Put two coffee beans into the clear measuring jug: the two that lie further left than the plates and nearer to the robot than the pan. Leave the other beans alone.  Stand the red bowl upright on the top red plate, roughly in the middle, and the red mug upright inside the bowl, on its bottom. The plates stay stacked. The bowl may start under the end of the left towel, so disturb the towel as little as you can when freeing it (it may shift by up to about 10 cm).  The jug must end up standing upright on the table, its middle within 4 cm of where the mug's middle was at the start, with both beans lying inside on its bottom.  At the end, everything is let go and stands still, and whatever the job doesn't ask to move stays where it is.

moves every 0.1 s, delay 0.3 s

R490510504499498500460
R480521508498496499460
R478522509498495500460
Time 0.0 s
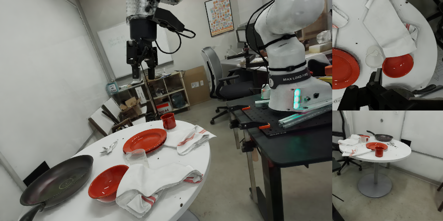C518 R476520370472596491468482407088e603422401

R470528511497494499460
R465529511497493499470
R460531511496492499480
R466524508496494500490
R465526508496494500500
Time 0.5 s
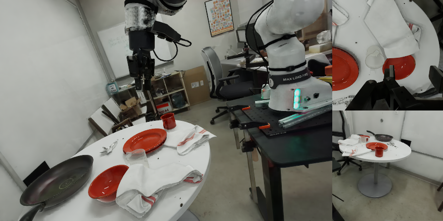C518 R471528373474596489472482406045e596423402

R464527508496493500500
R461529509496492500500
R466523508497494500500
R465525509496494500500
R463527509496494501500
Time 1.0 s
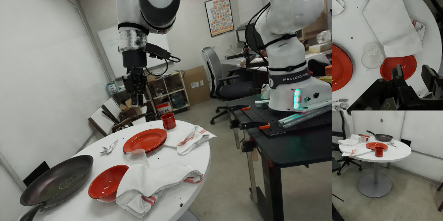C518 R461539377476596484479479405034e581426404

R460530510496493501500
R466525509497494501500
R464527509496494500500
R463527509496493500500
R460530510496492500500
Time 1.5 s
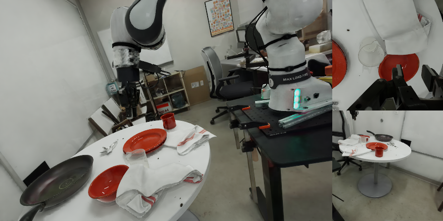C518 R451549382479596480485477404034e568431406

R466524508496494500500
R466527508496494500500
R465528507495493499500
R463530508495492499500
R469524505495493499500
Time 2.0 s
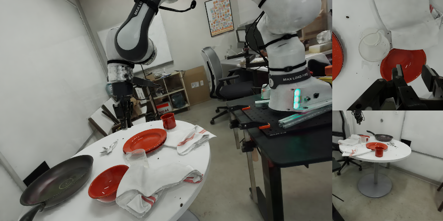C518 R441559386480595477492475404034e555439410

R468525506495493499500
R466527506495493498500
R463529508495492498500
R469524506495493499500
R467527508496493499500
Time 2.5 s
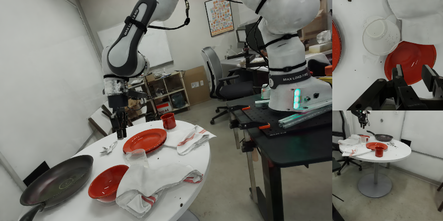C518 R431569390483595473498472404034e544449414

R467527508496493499500
R467527508496492499500
R468525508497493499500
R473524506497494499500
R478521504498494499500
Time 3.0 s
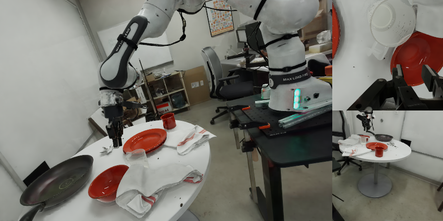C518 R422579393486594468504468405034e536461417

R482518502498495499500
R486515501499495499500
R488512501499496499500
R490510501499496500500
R491509501500496500500
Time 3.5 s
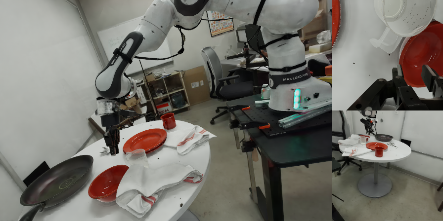C518 R415586395488593465508465407034e530473418

R492509501500496499500
R493509502500496499500
R494506502500497499500
R496504501
R497502501
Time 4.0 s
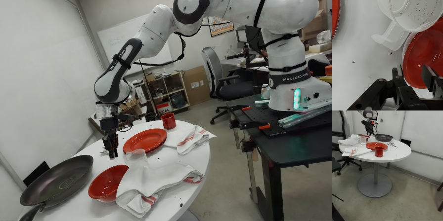C518 R413590395489592464510465407034e528478419

hold
hold
hold
hold
hold
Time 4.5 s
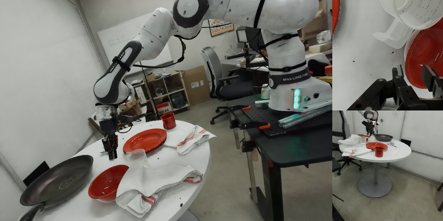C518 R412591395489592463510464407034e527480419

hold
hold
hold
hold
hold
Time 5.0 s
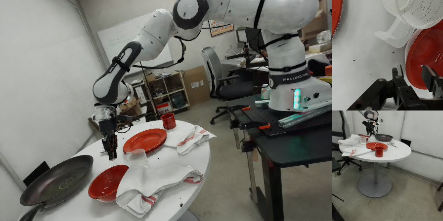C518 R411591395490593463512465407034e527482419

hold
R500508495
R499515491
R498515491
R496518491
R495518493
R494517494
R493514496
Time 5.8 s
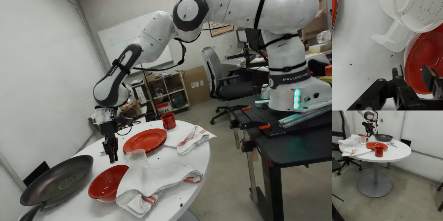C518 R412594393492592463512464408034e526484418

R493512497
R492511497501502502500
R492510497501502502500
R492509498501502502500
R493509498501502502500
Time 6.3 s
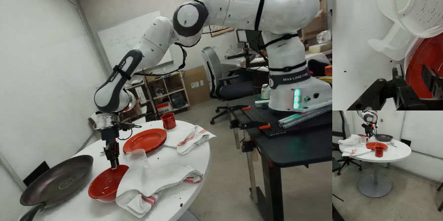C518 R412599391493592462513464408034e525488417

R493509498501502502500
R493507499501502502466
R494505499501502502466
R494503500501502502469
R494502500501502502479
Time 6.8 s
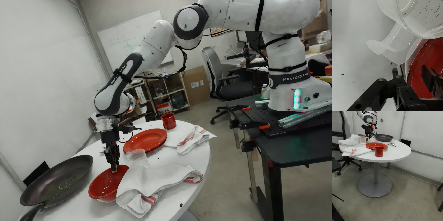C518 R412602390493592462513463408031e525490417

R494501501501502502489
R495502501501502502495
R495502501501502502495
R496502500501502502495
R498502500
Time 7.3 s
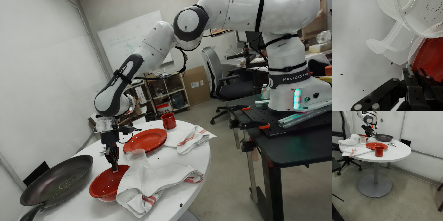C518 R411602390492592462513463408005e524491416

R500502500
R502503501
R503503501
R503503501
R503502501
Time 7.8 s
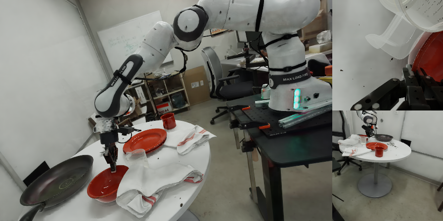C518 R410602389490592463512464407005e524491416

R503502501
R503502501
R503502501
R503502501
R503502501
R503502501
R503502501
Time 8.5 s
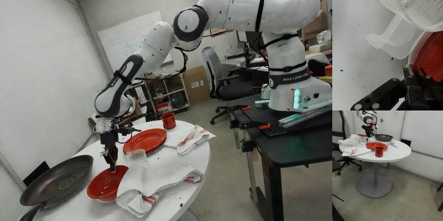C518 R409602389489592463512464407005e524492416

R503502501
R503502501
R503502501
R503502501
R498500507
R492498513
R490489516
R487480519
R490465514
R491450509
R495439507498498498495
R500431509498498497495
R509433523498499497495
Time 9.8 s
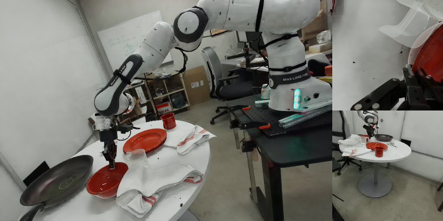C518 R406599394487593465512466407005e525491417

R517438536498499496495
R525453545498499496495
R531465547498498496495
R533473545498497496495
R528478528497496497495
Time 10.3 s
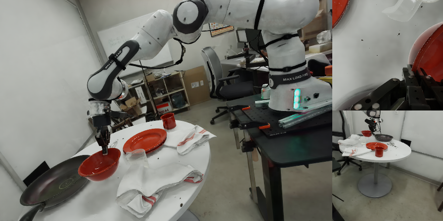C518 R405582403486593466511467406005e527483420

R527480525497496497495
R527480525496496498495
R528481530496496498495
R523480523496496498495
R524480525496496499495
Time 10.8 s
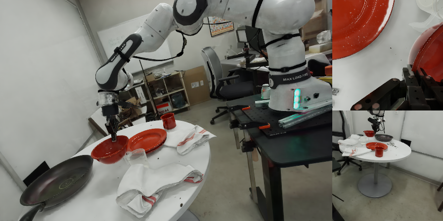C518 R411581420487594467509468406005e531476427

R524480526495496499495
R525480530495496499495
R521479522495497499495
R522479523495497499495
R522479524495497499495
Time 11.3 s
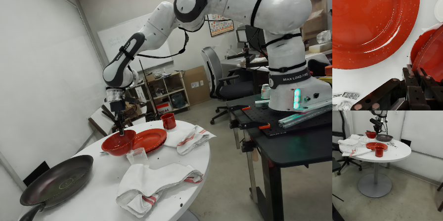C518 R418581434488594468510469405005e533473433

R524479528494496499495
R520479521494496499495
R521480524494497499495
R520480525495497500495
R522481529495497500495
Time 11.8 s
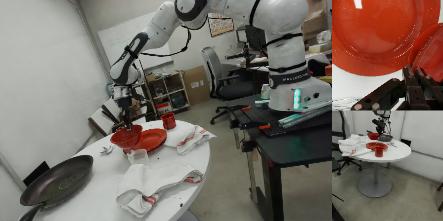C518 R424582447489594468510469405005e536472438

R518480520495497500495
R519487521495497500495
R518494521495496500495
R519500524495496500495
R514510517494497500495
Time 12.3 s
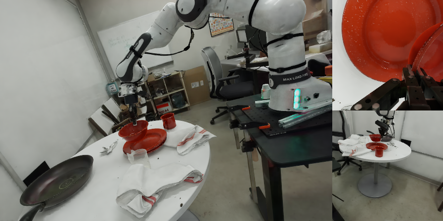C518 R429583460489594468509469405005e539472443

R508516508494497500495
R502518499494497501495
R496515495495497501495
R491507496496498503495
R488502498496498503495
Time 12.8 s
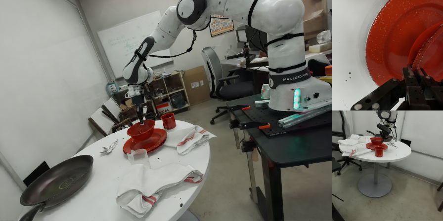C518 R436591468491594467510468406005e540475447

R487499498497498503495
R487497498497498503495
R487497498497499503495
R487497498497499503495
R488498498497498503495
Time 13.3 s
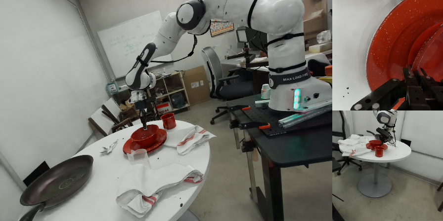C518 R437598467492594466510467406005e539479448

R488501498497498503495
R489501498497498503495
R490501498497499503495
R490501497497499503495
R490501497497499503495
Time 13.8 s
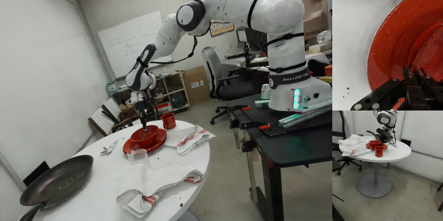C518 R437598467492594466510467406005e539480448

R490501497497499503495
R490501497497499503495
R491501498497499502495
R492501498497499502495
R493501497497499502495
R494501497498499502495
R494500497498499502495
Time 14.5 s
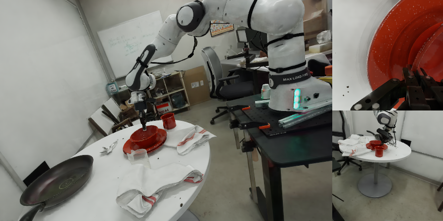C518 R436598467491593465511466406005e539480448

R494500497498499502495
R494500497498499502495
R494500497
R495500497
R495500497
R495500497
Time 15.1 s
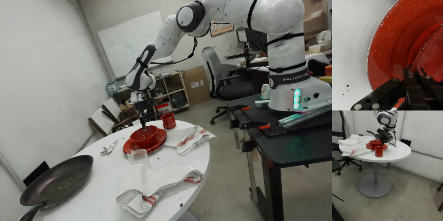C518 R435599467491593465511466407005e538481448

R495500497
R495500497
R495500497
R495500497
R495500497498499501521
R495500497498499501521
R495500497498499501520
R495496498498500501510
R495492499
R497490500
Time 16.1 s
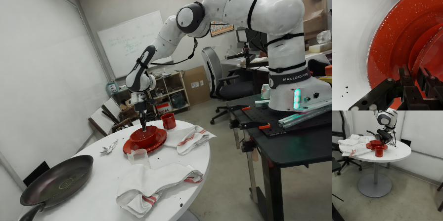C518 R435601467491593464512466407025e538482448

R500492500
R503495499
R505497498
R505497498
R505497499
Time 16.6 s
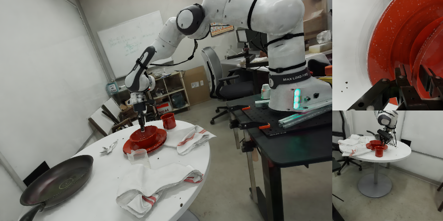C518 R433599467489593464512465407026e538483449

R504497500
R504487504
R505477509
R506467514502501499500
R508460516503502498500
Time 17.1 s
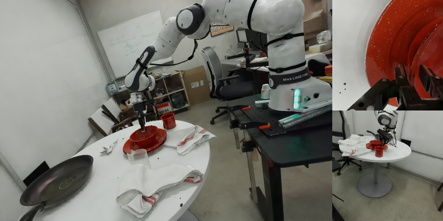C518 R434599467490592463512464407026e538482449

R519467521506504497508
R532477524508506495508
R540487524509507494506
R546495526510507494500
R548499527512508494500
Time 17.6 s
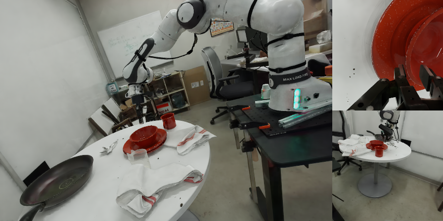C518 R435586473489593466511467406035e541475449

R548501527512508495500
R549501527513508495500
R549500527513507495500
R547499526513507496500
R546498525512507496500
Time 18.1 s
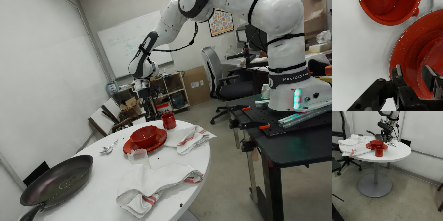C518 R449585483493596474501474404035e546465448

R542498523512506496500
R538498520511505497500
R532499517510505497500
R524499512508504498500
R519502510508503499500
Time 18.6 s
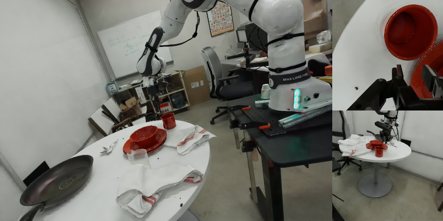C518 R464585492497599484493483402035e550458447

R514505508508503499500
R512507507508502499500
R510508506507502499500
R509507506507502499500
R508507507507502499500
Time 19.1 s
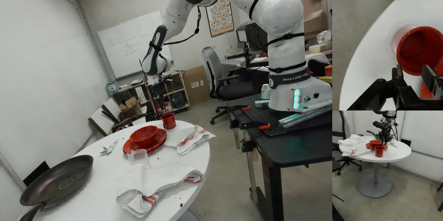C518 R471585495498599488489488401035e553455446

R507507507507502499500
R505505506507501499500
R503503504506501500500
R501502503506500500500
R500502502506500500500
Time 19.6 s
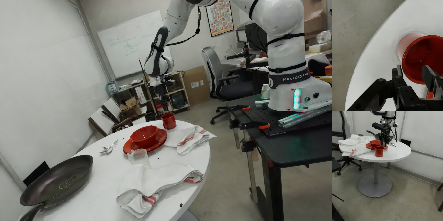C518 R474588497499599490487490401035e553454446

R500501502506500500500
R500501502505500500500
R501500501504500500500
hold
R501499501
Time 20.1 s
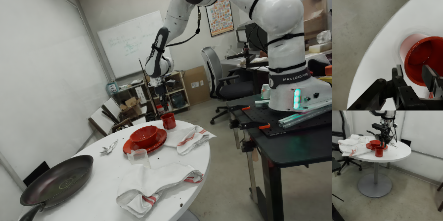C518 R474588497499600493487493401035e553454445

hold
hold
hold
hold
hold
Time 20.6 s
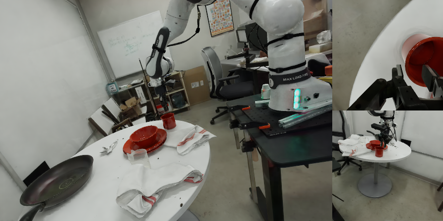C518 R474588497499600495487495401035e552454445

R502509501
R503516501
R504521502
R502520502
R500520502
R498519503
R497518503
R496518503
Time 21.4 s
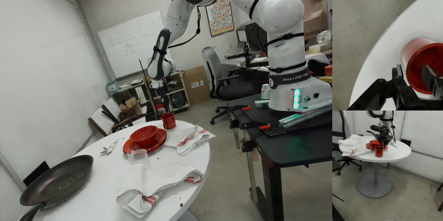C518 R476592497500600495487495401035e552455445

R496516503
R496515503
R495513503
R495512504
R494512504
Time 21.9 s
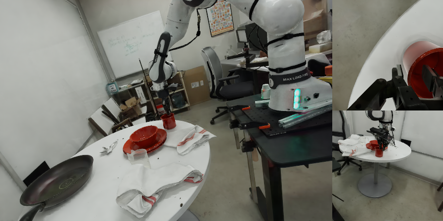C518 R476596496500600495487495401035e551456446

R494510504500500501466
R494509504500500501466
R494508504499500501469
R495508503499500500479
R495507503499500500489
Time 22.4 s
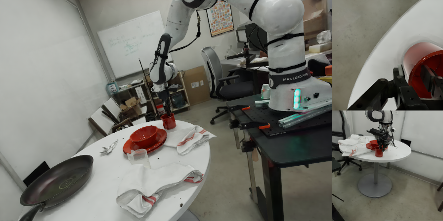C518 R476597497500600495487495401021e550457446

R495507503
R495507503
R497507502
R499507500
R500507499
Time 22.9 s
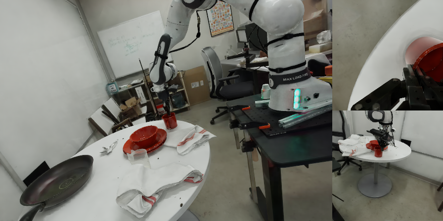C518 R475597497499600496487496401004e550458446

R501507498
R501507498
R502507498
R502507498
R502507497
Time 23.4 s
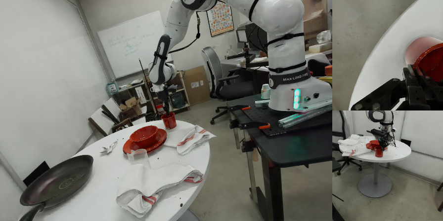C518 R475597498499600496487496401004e550457446

R502507497
R502507497
R502507497
R502507497
R502507497
R502507497
R502507497
R502507497
R502507497
R502507497
R502494497
R502482497
R502462497
R502442496
R491430483
R482426470
R475441460
R473458454
R474472455
R474481458
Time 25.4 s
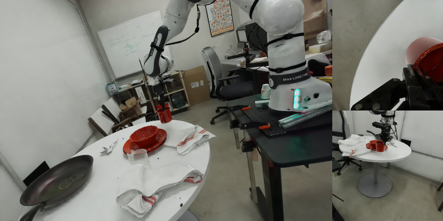C518 R468581495498600495487495401004e552453443

R474483461
R472484463
R470487464
R469489464
R468491464
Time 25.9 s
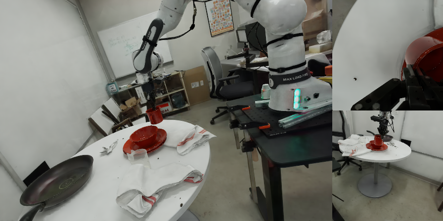C518 R456575479498600495487494401004e550451437

R469499466
R470506467
R472512470
R481520480
R489523489
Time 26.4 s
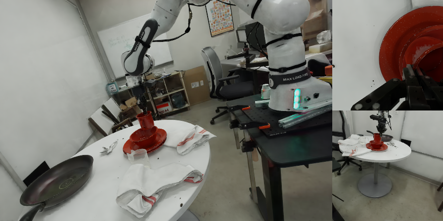C518 R444576466498600494487494401004e544455433

R495522496
R496518500
R496511501
R495507501
R496504501
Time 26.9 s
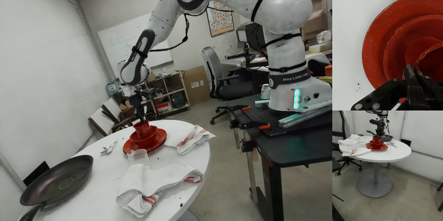C518 R440587460501600493487494401004e539462432

R496502501
R496501501
R497500501
R497500501
R498501500
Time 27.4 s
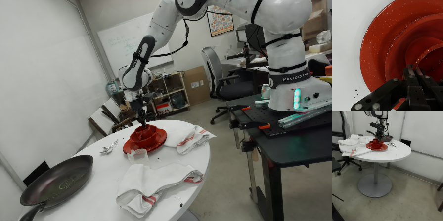C518 R440592461501600493487494401004e537466433

hold
hold
hold
hold
hold
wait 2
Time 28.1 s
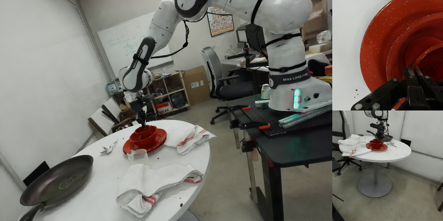C518 R439593461500600494487494401004e537467433

hold
hold
hold
R501500498500500500518
R501500499500500500518
R501500499500500500516
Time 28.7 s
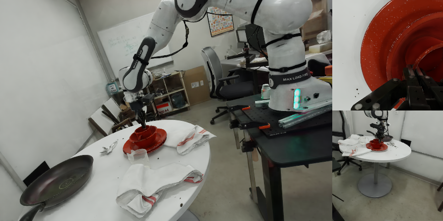C518 R439593461500600495487495401004e537467433

R501498501500500500506
R501495502
R501494503
R501494503
R501495502
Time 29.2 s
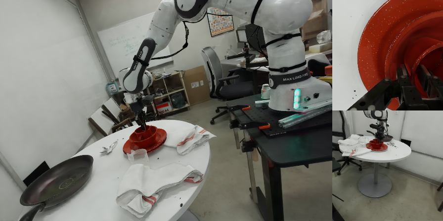C518 R439594460500600495487495401022e536467433

R501495501
R501496500
R502497499
R503486500
R503475500
R504462496499499499512
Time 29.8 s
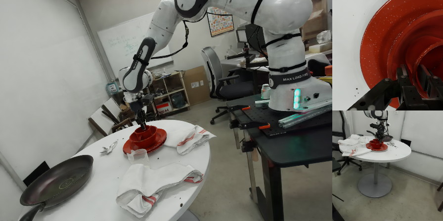C518 R438593461499600495487495401022e537466432

R506453491498499499513
R508464475498499498510
R508479460497500498500
R508494448497500498500
R508502455497500498500
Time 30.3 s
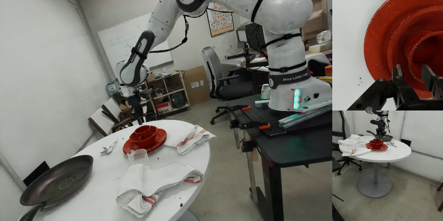C518 R437581461498600496487495401034e539462431

R506505455
R504505456
R502505452
R501503461
R500503459498501501500
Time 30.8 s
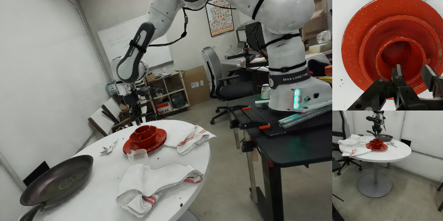C518 R439580445500600493488494401034e541457426

R500502458
R500503453498501501500
R500503461
R500503459498501502500
R500503460
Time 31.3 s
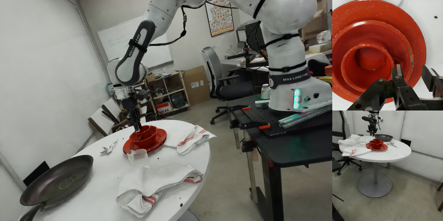C518 R439581430500600492488492401034e540456422

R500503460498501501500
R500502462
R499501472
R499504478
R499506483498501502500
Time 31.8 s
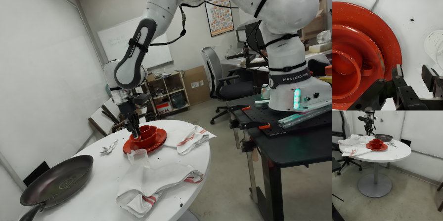C518 R439583416500600491488491401034e540455417

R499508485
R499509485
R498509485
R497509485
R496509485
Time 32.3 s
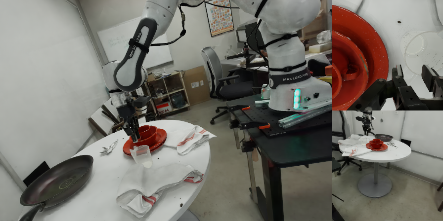C518 R439584410500600491488491401034e540455415

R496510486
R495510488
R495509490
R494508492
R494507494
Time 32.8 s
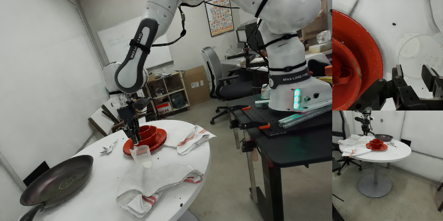C518 R440585407499600491488491401034e539455414

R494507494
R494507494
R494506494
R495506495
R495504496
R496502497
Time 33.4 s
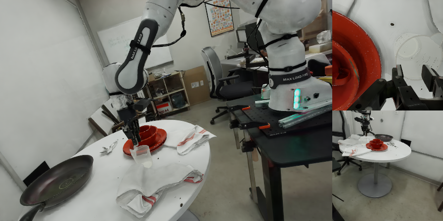C518 R440586406499600491488490401034e539456414

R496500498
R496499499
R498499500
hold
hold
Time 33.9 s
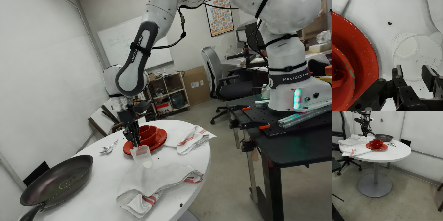C518 R439587405498599490487489401034e538457414

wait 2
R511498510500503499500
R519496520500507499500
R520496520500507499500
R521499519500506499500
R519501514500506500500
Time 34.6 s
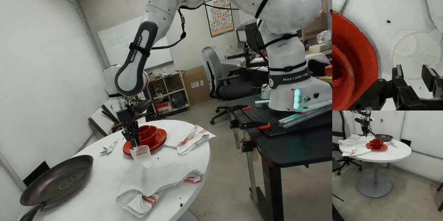C518 R438588406498599489485489402034e538457414

R516507508501504501500
R513511504501503501500
R511509502
R508510502
R506511502
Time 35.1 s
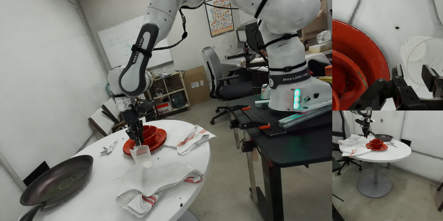C518 R442591410499599488480488403034e539457416

R505512501
R504512501
R504511501
R503508501
R502508501
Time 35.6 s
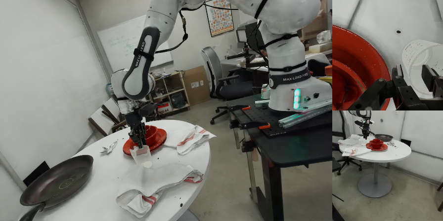C518 R443595410499599488479488403034e538458416

R502508501
R501506501501501501466
R501504501501501501466
R501502501501501501469
R500500502501501501479
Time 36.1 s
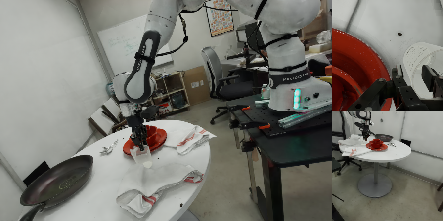C518 R444598410499599488479488403031e537459416

R500500502501501501489
hold
hold
R502500501
R502500501
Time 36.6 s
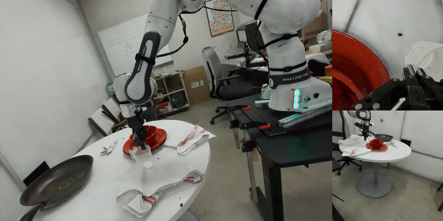C518 R444598410498599488479488403004e536460416

R503500501
R503500501
R503500501
R503500501
R503500501
R503500501
R503500501
R503500501
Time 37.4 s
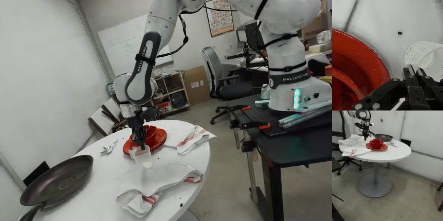C518 R443598410497599489478488403004e536460416

R503500501
R503500501
R502500501
hold
hold
hold
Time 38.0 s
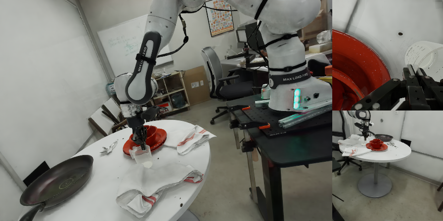C518 R444598410497599489478489403004e537459416

R501487500
R500474500
R500453500
R499434499
R505424511
R511423522
R517440534
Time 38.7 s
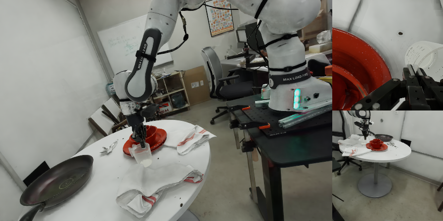C518 R444591411497599490479489403004e540455416

R520458542
R521473544
R515485530498498499497
R514489528497498500497
R512490529497498500497
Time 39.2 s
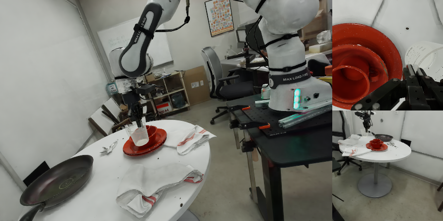C518 R448572423497600492477491403004e549445417

R513489534497498500497
R509488527497498501497
R510488528496498501497
R511488530496498501497
R512488534496498501497
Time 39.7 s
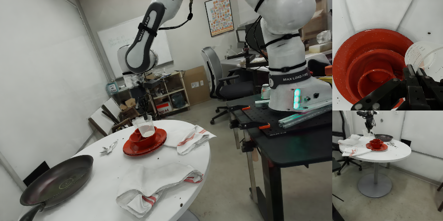C518 R454571437498600493477492403004e553442422

R509488526496499501497
R509488527496499501497
R509488528496499501497
R510488533496498501497
R507489525495498502497
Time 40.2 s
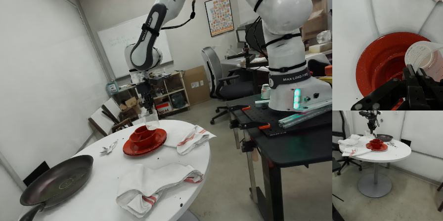C518 R459571450499600493477493403004e556441426

R507489528495498502497
R508489530495499502497
R509488535496499502497
R505488526496499502497
R504489528496498502497
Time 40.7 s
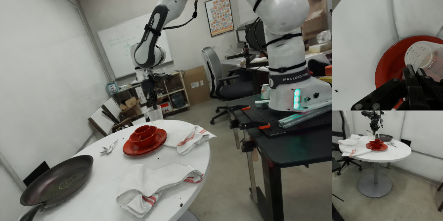C518 R465570463499600493477493403004e558441429

R504490530496498502497
R505492536496498502497
R500491528496499502497
R499497530496499502497
R498503531495498502497
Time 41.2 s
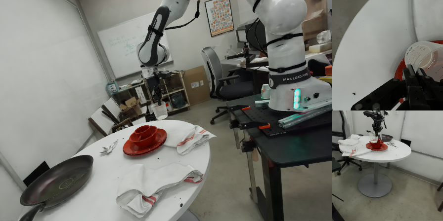C518 R471570476499600493477493403004e559441433

R499508537495498502497
R495508530495498502497
R492519525496499503497
R489529519496499503497
R488537517496498503497
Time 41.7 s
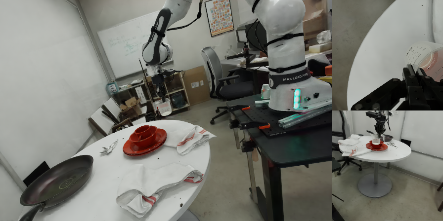C518 R477572489500600493477493403004e560443437

R484542515497498504497
R482542512497499505497
R480537509498499505497
R479530507498499505497
R478521506498499505497
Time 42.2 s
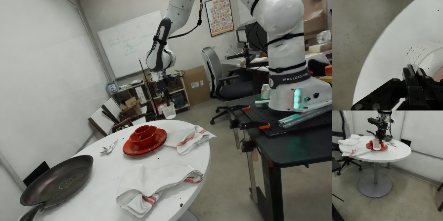C518 R480584493502600491478492403004e557448442

R478516506498499505497
R479513506498500505497
R479512505498500505497
R480511505498500505497
R480511505498500506497
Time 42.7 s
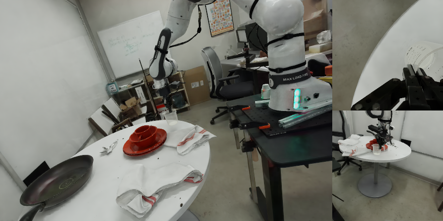C518 R480593493502600491478492403004e553454445

R480510505498500506497
R480511504498499505497
R480508504498499505497
R480505504498499505497
R480502504498500505497
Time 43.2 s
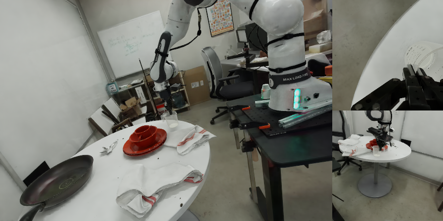C518 R480597494502600491478492403004e552456446

R481502504498500505497
R481502504498500505497
R483502503498500505497
R488502503498500503497
R494501502
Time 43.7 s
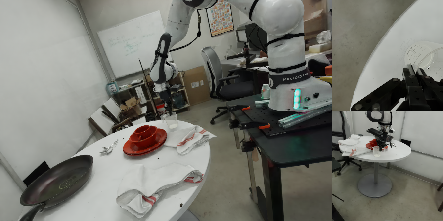C518 R478598494501600490478491403004e551457447

R498500501
hold
R502500498
R503500498
R503500498
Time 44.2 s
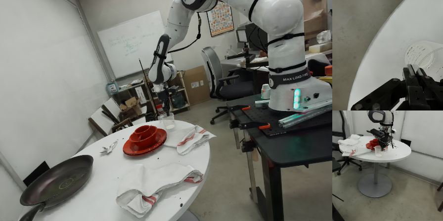C518 R475598495497599489478489403004e550459448

R503500498
R503500498
R503500498
R503500498
R503500498
R503500498500499499521
R502500498500500500521
R502500499500500500520
R500499500501500500510
R500498500
R499497501
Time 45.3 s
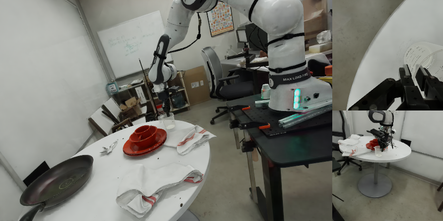C518 R475599495498599488478488403024e550459448

R499497501
R499497501
R499497501
R499497501
R500497501
R500486502
R501475504
R502463503
R505454500
R505463483500500498500
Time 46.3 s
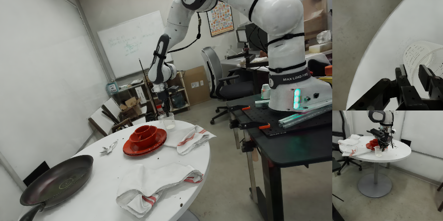C518 R474596495497599489479489403025e551457447

R503475468
R501488455501501497500
R499498447501501497500
R497502447502501497500
R496502451503501498500
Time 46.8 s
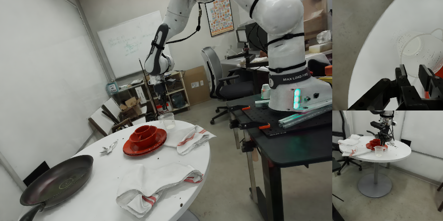C518 R472584490496599490479489403025e554451443

R499501468503501499500
R498501470503501500500
R498501469503501500500
R496501462503501500500
R497500470
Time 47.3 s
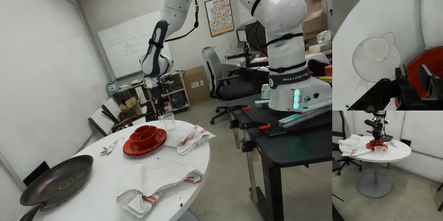C518 R469585472498600490480490403025e553447435

R495500467
R495500466503501500500
R493501461503501499500
R495501470503501500500
R494501467
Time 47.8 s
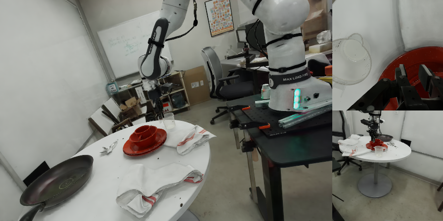C518 R467585459499600492480492402025e552446430

R494501466503501500500
R493501461503501500500
R495500471
R494500468
R494500467
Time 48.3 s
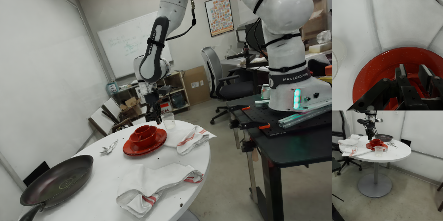C518 R464586445499600493480493402025e551445425

R492501462503502500500
R494501471503501500500
R493502468503501500500
R492503467
R491504462503501500500
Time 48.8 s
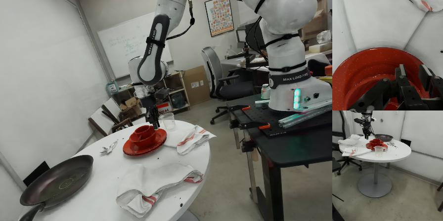C518 R461586431500600495479495402025e549445419

R489511459503501500500
R488518458503501500500
R487524461503501500500
R488535476503501500500
R488539490503502500500
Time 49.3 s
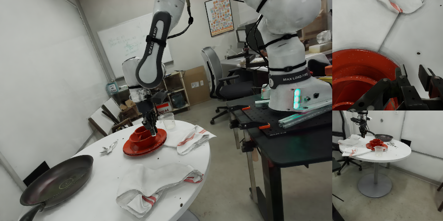C518 R459587415500600496480496402025e547446414

R488540501503502501500
R488537506503501501500
R488531506
R489526504
R489521503
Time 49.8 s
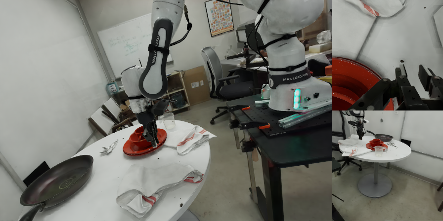C518 R459596408501600498479498402025e543450410

R490519503
R490518503
R490518503
R491519503
R491517503
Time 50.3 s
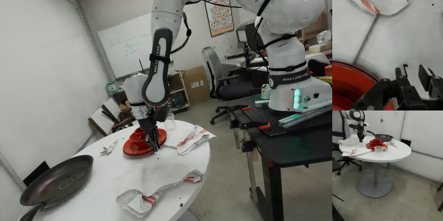C518 R458602408500600498479498402025e540454410

R491514503
R491512503
R491509503
R491509503
R493508502
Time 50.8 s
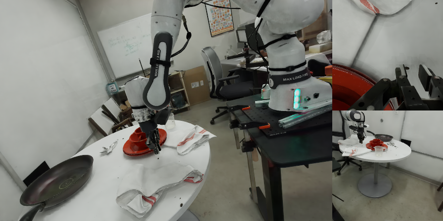C518 R458605408500600498479498402025e538456410

R495506501
R497504500
hold
hold
R501498500
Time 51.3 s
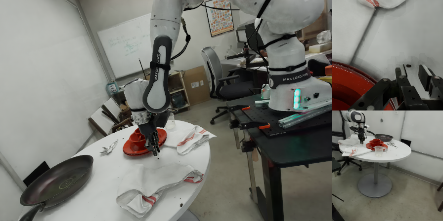C518 R456607409500600500479500402025e537458410

R502498500
R502498500
R502498500
R502498500
R502498500
R502498500
R502498500
R503503501
R503507501
R503508501
R503511501
R502513500
R501512500
R500512500
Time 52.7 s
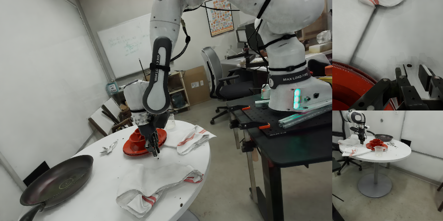C518 R456608409500600500479500402025e536459410

R499511500
R499510500
R498510500
R498510501
R498511501
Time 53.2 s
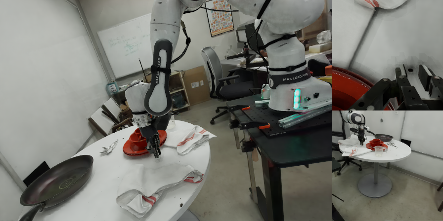C518 R457610409500600500479500402025e535461410

R497509501
R497508500
R496507500
R496506500
R496506500
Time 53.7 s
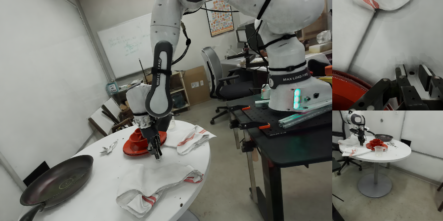C518 R457612409500600500479500402025e535462410

R496506500
R496505500
R497504500
R498502500
R500500500
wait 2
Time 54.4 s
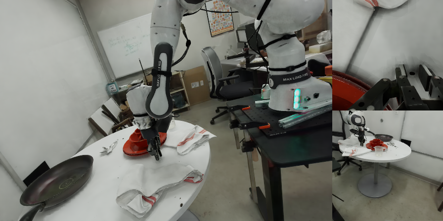C518 R456613409500600500479500402025e534462410

hold
R501501500
R501502500
R501503500
R501504500
R501504500500500500475
R501504500500500500475
R501503500500500500478
R502503499500500500488
R502503499500500499493
R502503499500500499493
R502503499500500499493
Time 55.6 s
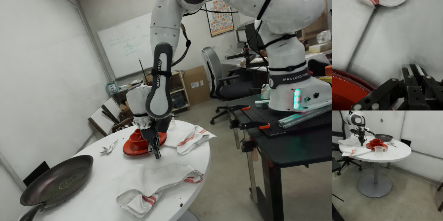C518 R456613409499600500479500402007e534462410

R502503499
R502503499
R502503499
R502503499
R502497499
R502490499
R502484499
R502477499
R502477499
R503479499
R505482499
R507485499
R508486499
R508486499
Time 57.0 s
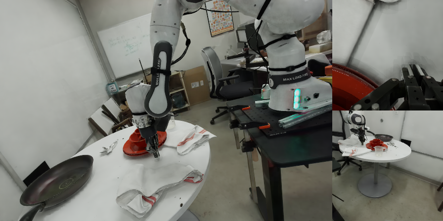C518 R455611409498600500479500402007e535461410

R507486499
R507489499
R506494499
R504498499
R502501499
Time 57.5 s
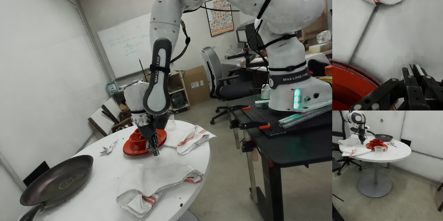C518 R455608409500600500479500402007e536460410

R500503499
R499502499
R498502500
R497502500
R497502500
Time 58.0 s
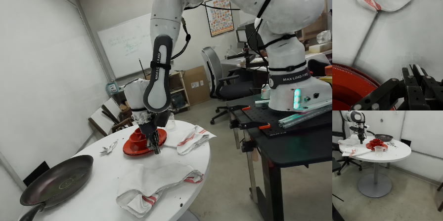C518 R457607409501600500479500402007e538457410

R497502500
R497502500
R497502500
R497502500
R497488500
R497475500500502501493
R499456508500506501493
R503441515500509500493
R511447528499510499493
R518459540499509498493
R523474547499509498493
R521487535499506498493
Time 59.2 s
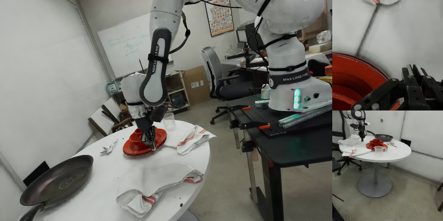C518 R454595412498600501473500404007e541453411

R520493533499505498493
R519495533498504498493
R519494539498505499493
R516494531498503499493
R515493534498503499493
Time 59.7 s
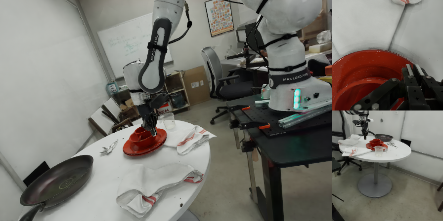C518 R458590427499600501463501407007e546448415

R515492535499504499493
R516492540499505499493
R514493531498503499493
R515493532498503499493
R515493534498504499493
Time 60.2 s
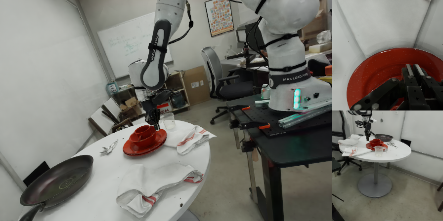C518 R461590441500600502457501410007e547447420

R516492540498504499493
R513493530498503499493
R513492533498503499493
R512492534498504499493
R512492540498505499493
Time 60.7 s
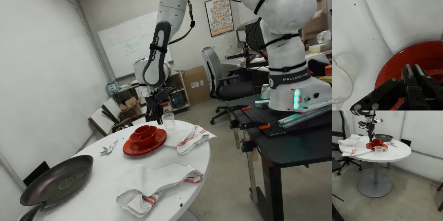C518 R466589455500600502451501413007e549447424

R509493531498503499493
R508493534498503500493
R508495536497503500493
R509495541497504499493
R507497532497503499493
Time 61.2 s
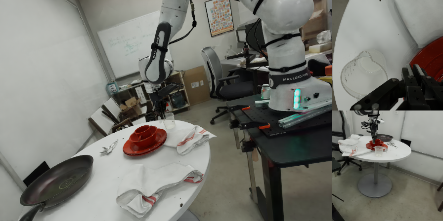C518 R469588468500600502445502416007e550447429

R506506533498504499493
R504515532498505499493
R504520531498505499493
R501527523498504500493
R498529515498503500493
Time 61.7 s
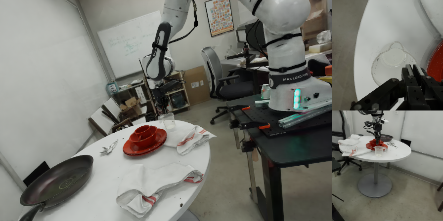C518 R473587481500600502440501420007e551448433

R495528507
R493522504
R492518504
R492515504
R492514503
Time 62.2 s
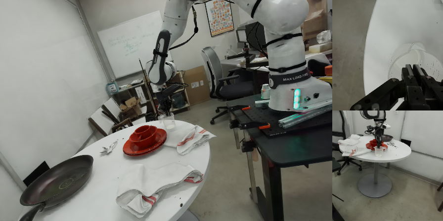C518 R475596486502600500436502423007e548453437

R493514503
R493512503
R493512503
R493512503
R493511502
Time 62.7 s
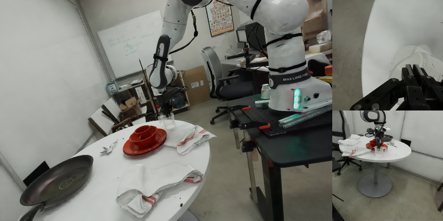C518 R475600486502600500436502424007e546456438

R493509502
R493506502
R493504502
R493503503
R495503502
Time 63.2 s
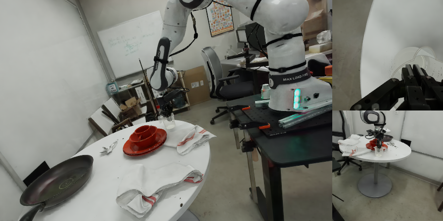C518 R475602486502600500436502424007e545458439

R497503502
R499502501
hold
hold
hold
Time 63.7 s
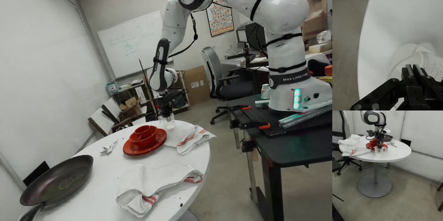C518 R473603487500600500436500423007e545459439

hold
hold
R500499500500500500514
R500499500500500500507
R500499500500500500507
hold
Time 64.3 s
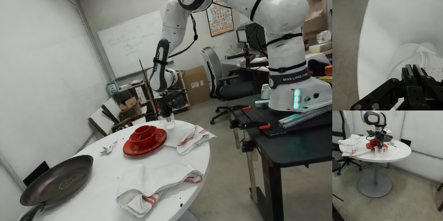C518 R473603487500600500436500423011e545459439

R503502499
R503501499
R502501498
R502501498
R502500499
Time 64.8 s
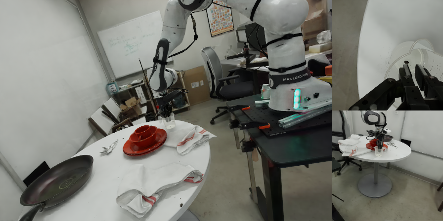C518 R473603487500600500436500423014e545459439

R502500499
R502500499
R502487499
R502475499
R502460499500501499500
R503447498500502499500
R506451483500503499511
R508460468500505498511
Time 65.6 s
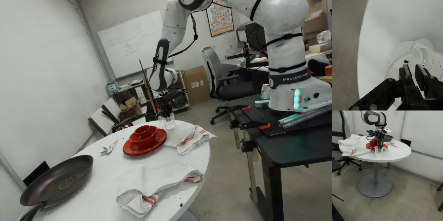C518 R472601488499600500436500423014e546457438

R511471455500506498508
R511482447500506497500
R511488446501506497500
R510492448501507498500
R509492464502506499500
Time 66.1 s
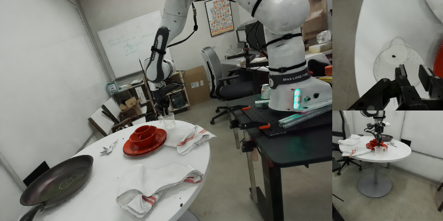C518 R472590478499600499434498425026e550450433

R508493466503506500500
R507493465503506500500
R506493460503506500500
R505492467503505500500
R505492466503505501500
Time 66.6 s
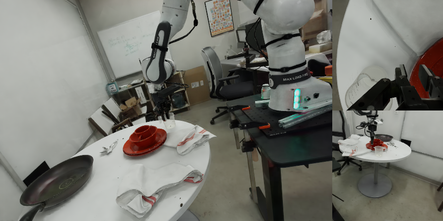C518 R473590461501600497430499429026e551446426

R505492465503505501500
R505493460503505501500
R504493468503504501500
R504493465503505501500
R504493464503505501500
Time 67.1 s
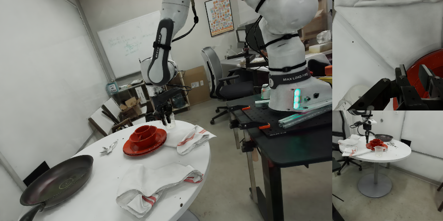C518 R474591446501600497426499432026e551444420

R504493459503506501500
R503492468503505501500
R503492466503505501500
R503493465503505501500
R503493461503505501500
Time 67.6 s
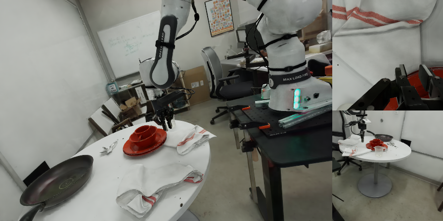C518 R475592430501600498423499436026e551442414

R503493469503504501500
R502493466503504501500
R502493465503505501500
R502494460503505501500
R501493468503504501500
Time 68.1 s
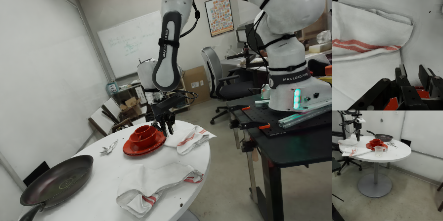C518 R475593416501600498421500439026e552442408

R501494466502504502500
R501494465502505502500
R501495461502506502500
R501495467502505501500
R500495464502504501500
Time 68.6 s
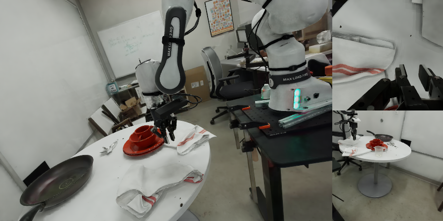C518 R476593402502600498418500442026e552441402

R500496462502505501500
R500497458502505501500
R499498466502504501500
R497499464502504501500
R496500462502505501500
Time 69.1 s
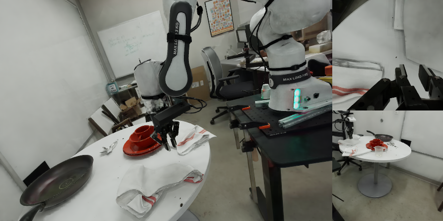C518 R477593387501600498416500446026e553441397

R495501457502506501500
R493501464502505501500
R493502462502504501500
R493503460502505501500
R493503456503505501500
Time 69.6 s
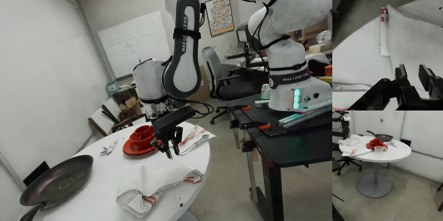C518 R479593372501600498413500450026e554442391

R493503463503504500500
R494503461503504500500
R494503461503505500500
R494503457503505499500
R494502466503504499500
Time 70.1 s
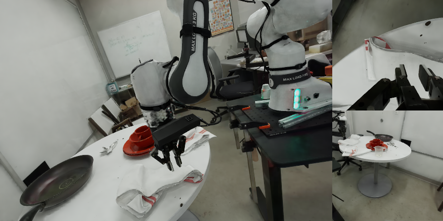C518 R479594357500600498411499454026e553444384

R494510471503505499500
R494517478503505499500
R494521482503505499500
R493522483503505499500
R493516486502504500500
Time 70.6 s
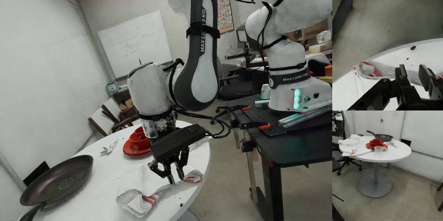C518 R479596345500600498409499458026e553447378

R492514489502503500500
R492512492
R492511494
R492511495
R492510495
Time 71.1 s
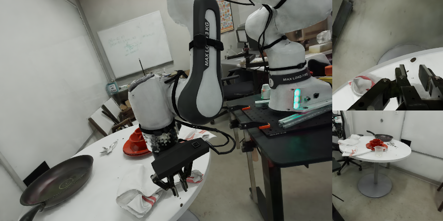C518 R480603342501600499408501460026e550452375

R492510495
R492510494500502502500
R492507494500502502500
R492504494500502502500
R492502494
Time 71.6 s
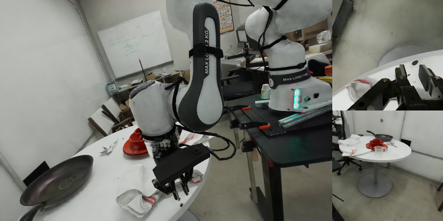C518 R480606342502600500408502460026e548454374

R492500494
R493500494
R494500495
R496501497
R498501499
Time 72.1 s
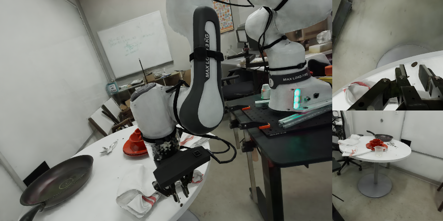C518 R479607341501600500408501461026e548455373

hold
hold
R500500502
R500499502
R500499502
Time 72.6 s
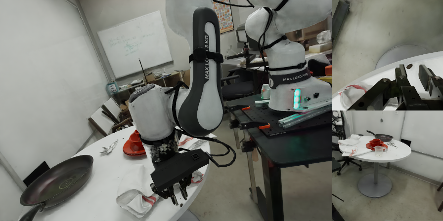C518 R478608340500600499408500462026e547456373

R500499502
R500499502
hold
hold
hold
hold
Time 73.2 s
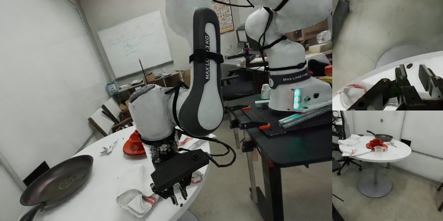C518 R478608340500600500408500461026e547457372

R501504500
R501508500
R501509500
R501511500
R501512499
R500510498
R499509498
R499508498
R498507497
R498507497
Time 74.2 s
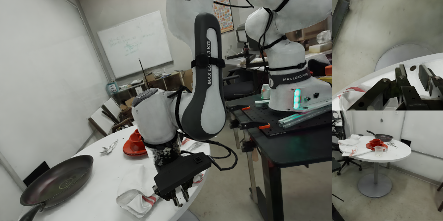C518 R478611341500600500408500461026e546458372

R498507497
R498508497
R498507497
R498505497
R498504497
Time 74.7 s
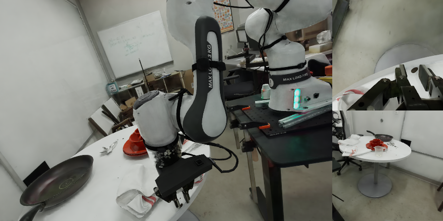C518 R479612341500600500408500461026e546459371

R498503497
R498503497
R499503498
R500503498
R501503499
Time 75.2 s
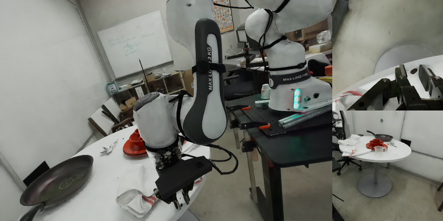C518 R478613340500600500408500461026e545460371

R502503499
R502503500
R502503500
R502503500
R502503500
R502503500
R502503500500501499474
R502503500500501499474
R502503500500501499478
R500500500500500500488
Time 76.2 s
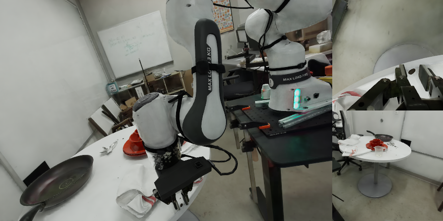C518 R477613340499600500408500461022e545460371

R500500500500500500492
R500500500500500500492
R500500500500500500492
R499494501
R498487502
R498481504
R497474506
R498475507
R499476507
R502479507
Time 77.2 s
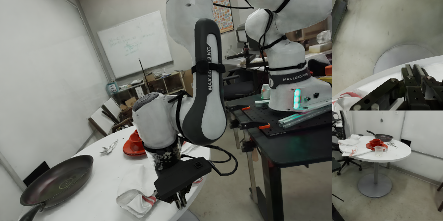C518 R477613340499600500408499462008e545460371

R504481507
R505482507
R505483507
R504483507
R504487506
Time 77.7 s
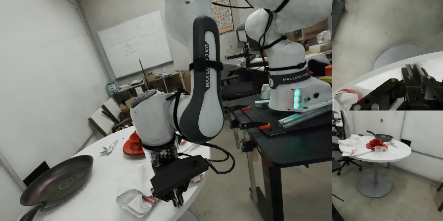C518 R476611340498600499407498462008e546458372

R504492505
R503497503
R502501502
R500503500
R498503499
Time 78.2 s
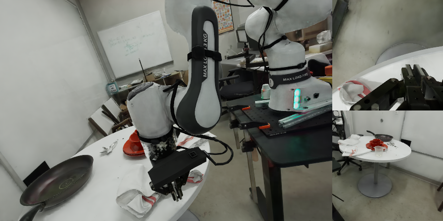C518 R477606341500600500407500462008e548455373

R497503499
R497502499
R497502499
R497502499
R497502499
R497502498
R497488498
R497473498
R497469513
R500467528
R504471542
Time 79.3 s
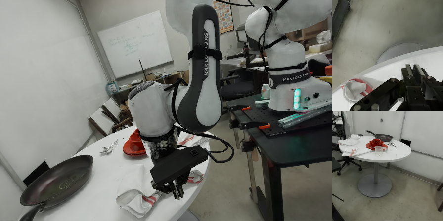C518 R477605342499600500408499461008e549454374

R509479535
R510485539
R511488540
R510490546
R509491539
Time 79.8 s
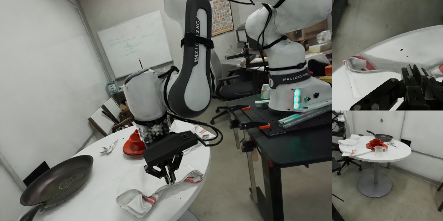C518 R474597352498600500408498462008e551449379

R508490540
R507490540
R506490544
R505491537
R505490538
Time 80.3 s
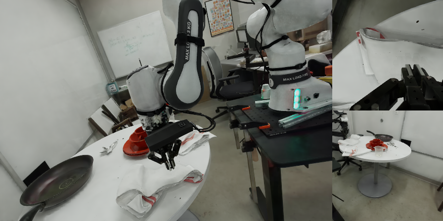C518 R475596367500600501408501462008e551446385

R505490539
R504490543
R504491536
R504491538
R504491539
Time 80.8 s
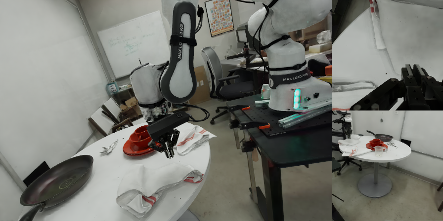C518 R475595383501600501408501461008e551444392

R504491542
R503491535
R503491536
R503491537
R503491542
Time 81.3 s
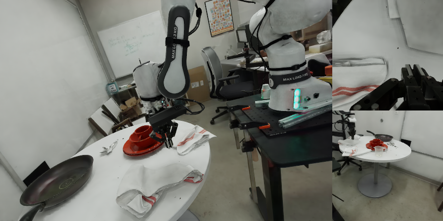C518 R475594399501600501408501461008e551443398

R503492535
R503491536
R503491537
R503491540
R502491533
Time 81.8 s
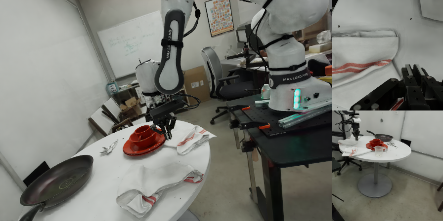C518 R474593414501600502408501461008e551442405

R501491535
R500491536
R499491540
R498492533
R498492534
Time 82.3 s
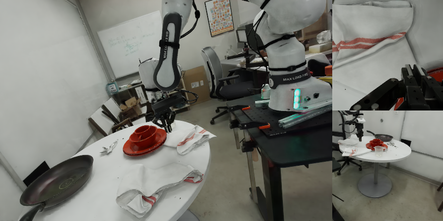C518 R475592429500600502408501461008e552442410

R498493535
R498493540497501499492
R498495533497501499492
R497496535497501499492
R496498536497501499492
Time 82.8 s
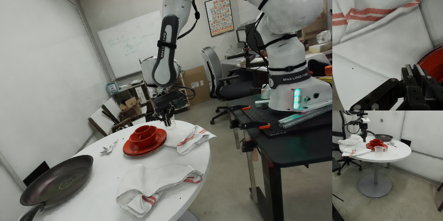C518 R475590444499600502408500461008e552442416

R495499540497501499492
R495500534497501499492
R495501536497501499492
R494501537497501499492
R494500541497501500492
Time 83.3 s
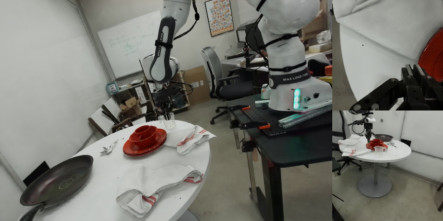C518 R476588460500600502408501460008e553443422

R494500534497502500492
R494504535497502500492
R493507536497501499492
R493510540497501500492
R493510532497501500492
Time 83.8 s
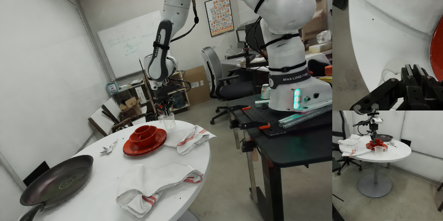C518 R476587475500600503408501461008e552445427

R493520520497501500492
R493526507497501500492
R492530499497501500492
R492526496497501501492
R491523497497501502492
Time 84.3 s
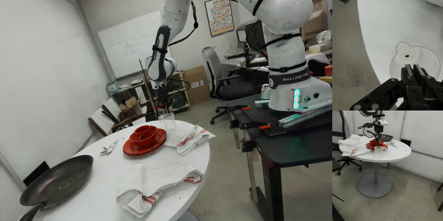C518 R476590486501600503408502461008e549450432

R490519499498501503492
R490517499498501503492
R490515499498501503492
R490514499498501503492
R490513499498502503492
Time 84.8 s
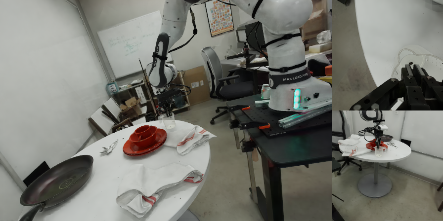C518 R476598486503600502408503460008e546454434

R491513499498502503492
R491513499498502503492
R491510499498502503492
R491507499498502504492
R491505499498502504492
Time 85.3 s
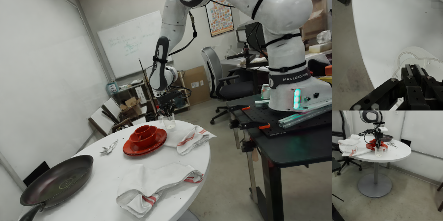C518 R476601486503600502408504460008e544457435

R491504499498501504492
R492504499498501503492
R492504498498501503492
R494503499499501502492
R496503499
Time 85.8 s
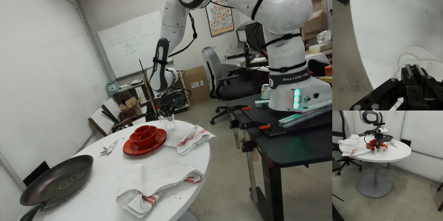C518 R476602486502600501408503460008e544458435

R498502500
hold
hold
hold
hold
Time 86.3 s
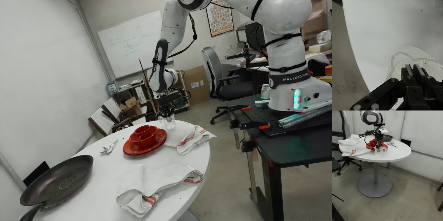C518 R474604485500600500408501461008e543458436

R500499500500500500514
R500499500500500500508
R500499500500500500507
R501499500500500500505
R503501498
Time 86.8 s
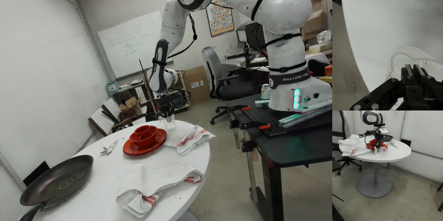C518 R474603486500600501408500461013e543459436

R503501497
R502500498
R502500498
R502500498
R502500498
R502500498
R502488498
R502476498
R502464498
R503453498
R504445498
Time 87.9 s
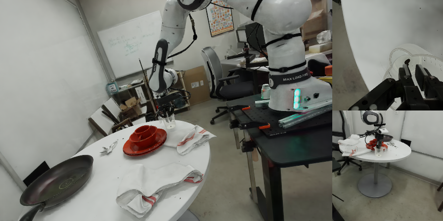C518 R473603486500600501408500461015e544457435

R506441498
R508436499
R510432499
R510447500
R511465500
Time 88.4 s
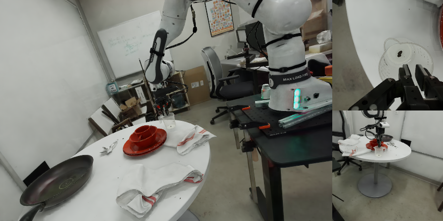C518 R471588486498600499408498462015e549451433

R511482500502501497500
R510492501502501497500
R509495502502501497500
R507494503502501497500
R505493503502501498500
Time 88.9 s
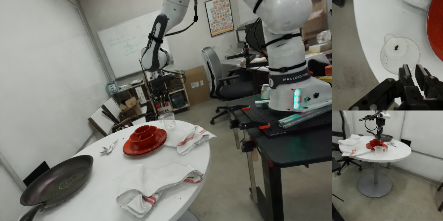C518 R472576485498600498408497461015e555444431

R503493501
R501495500
R501497499
hold
hold
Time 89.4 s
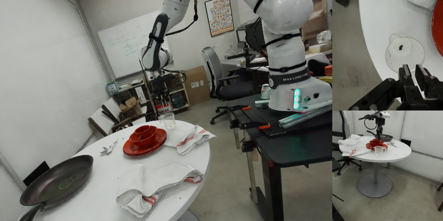C518 R474575486500600500408500462015e555443430

hold
hold
hold
hold
hold
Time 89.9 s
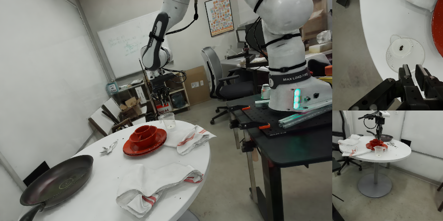C518 R474574485500600500408500462015e555443430

hold
hold
hold
hold
hold
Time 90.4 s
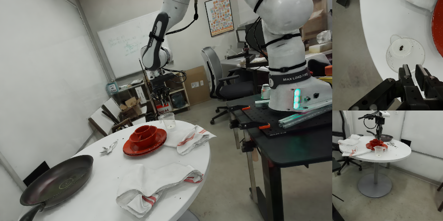C518 R474574485500600500408500462015e555443430

hold
hold
hold
hold
hold
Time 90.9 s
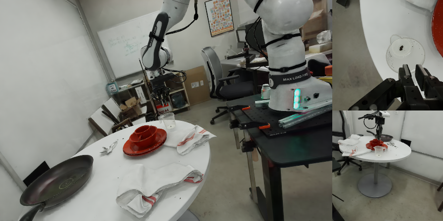C518 R474574485500600500408500462015e555443430

done
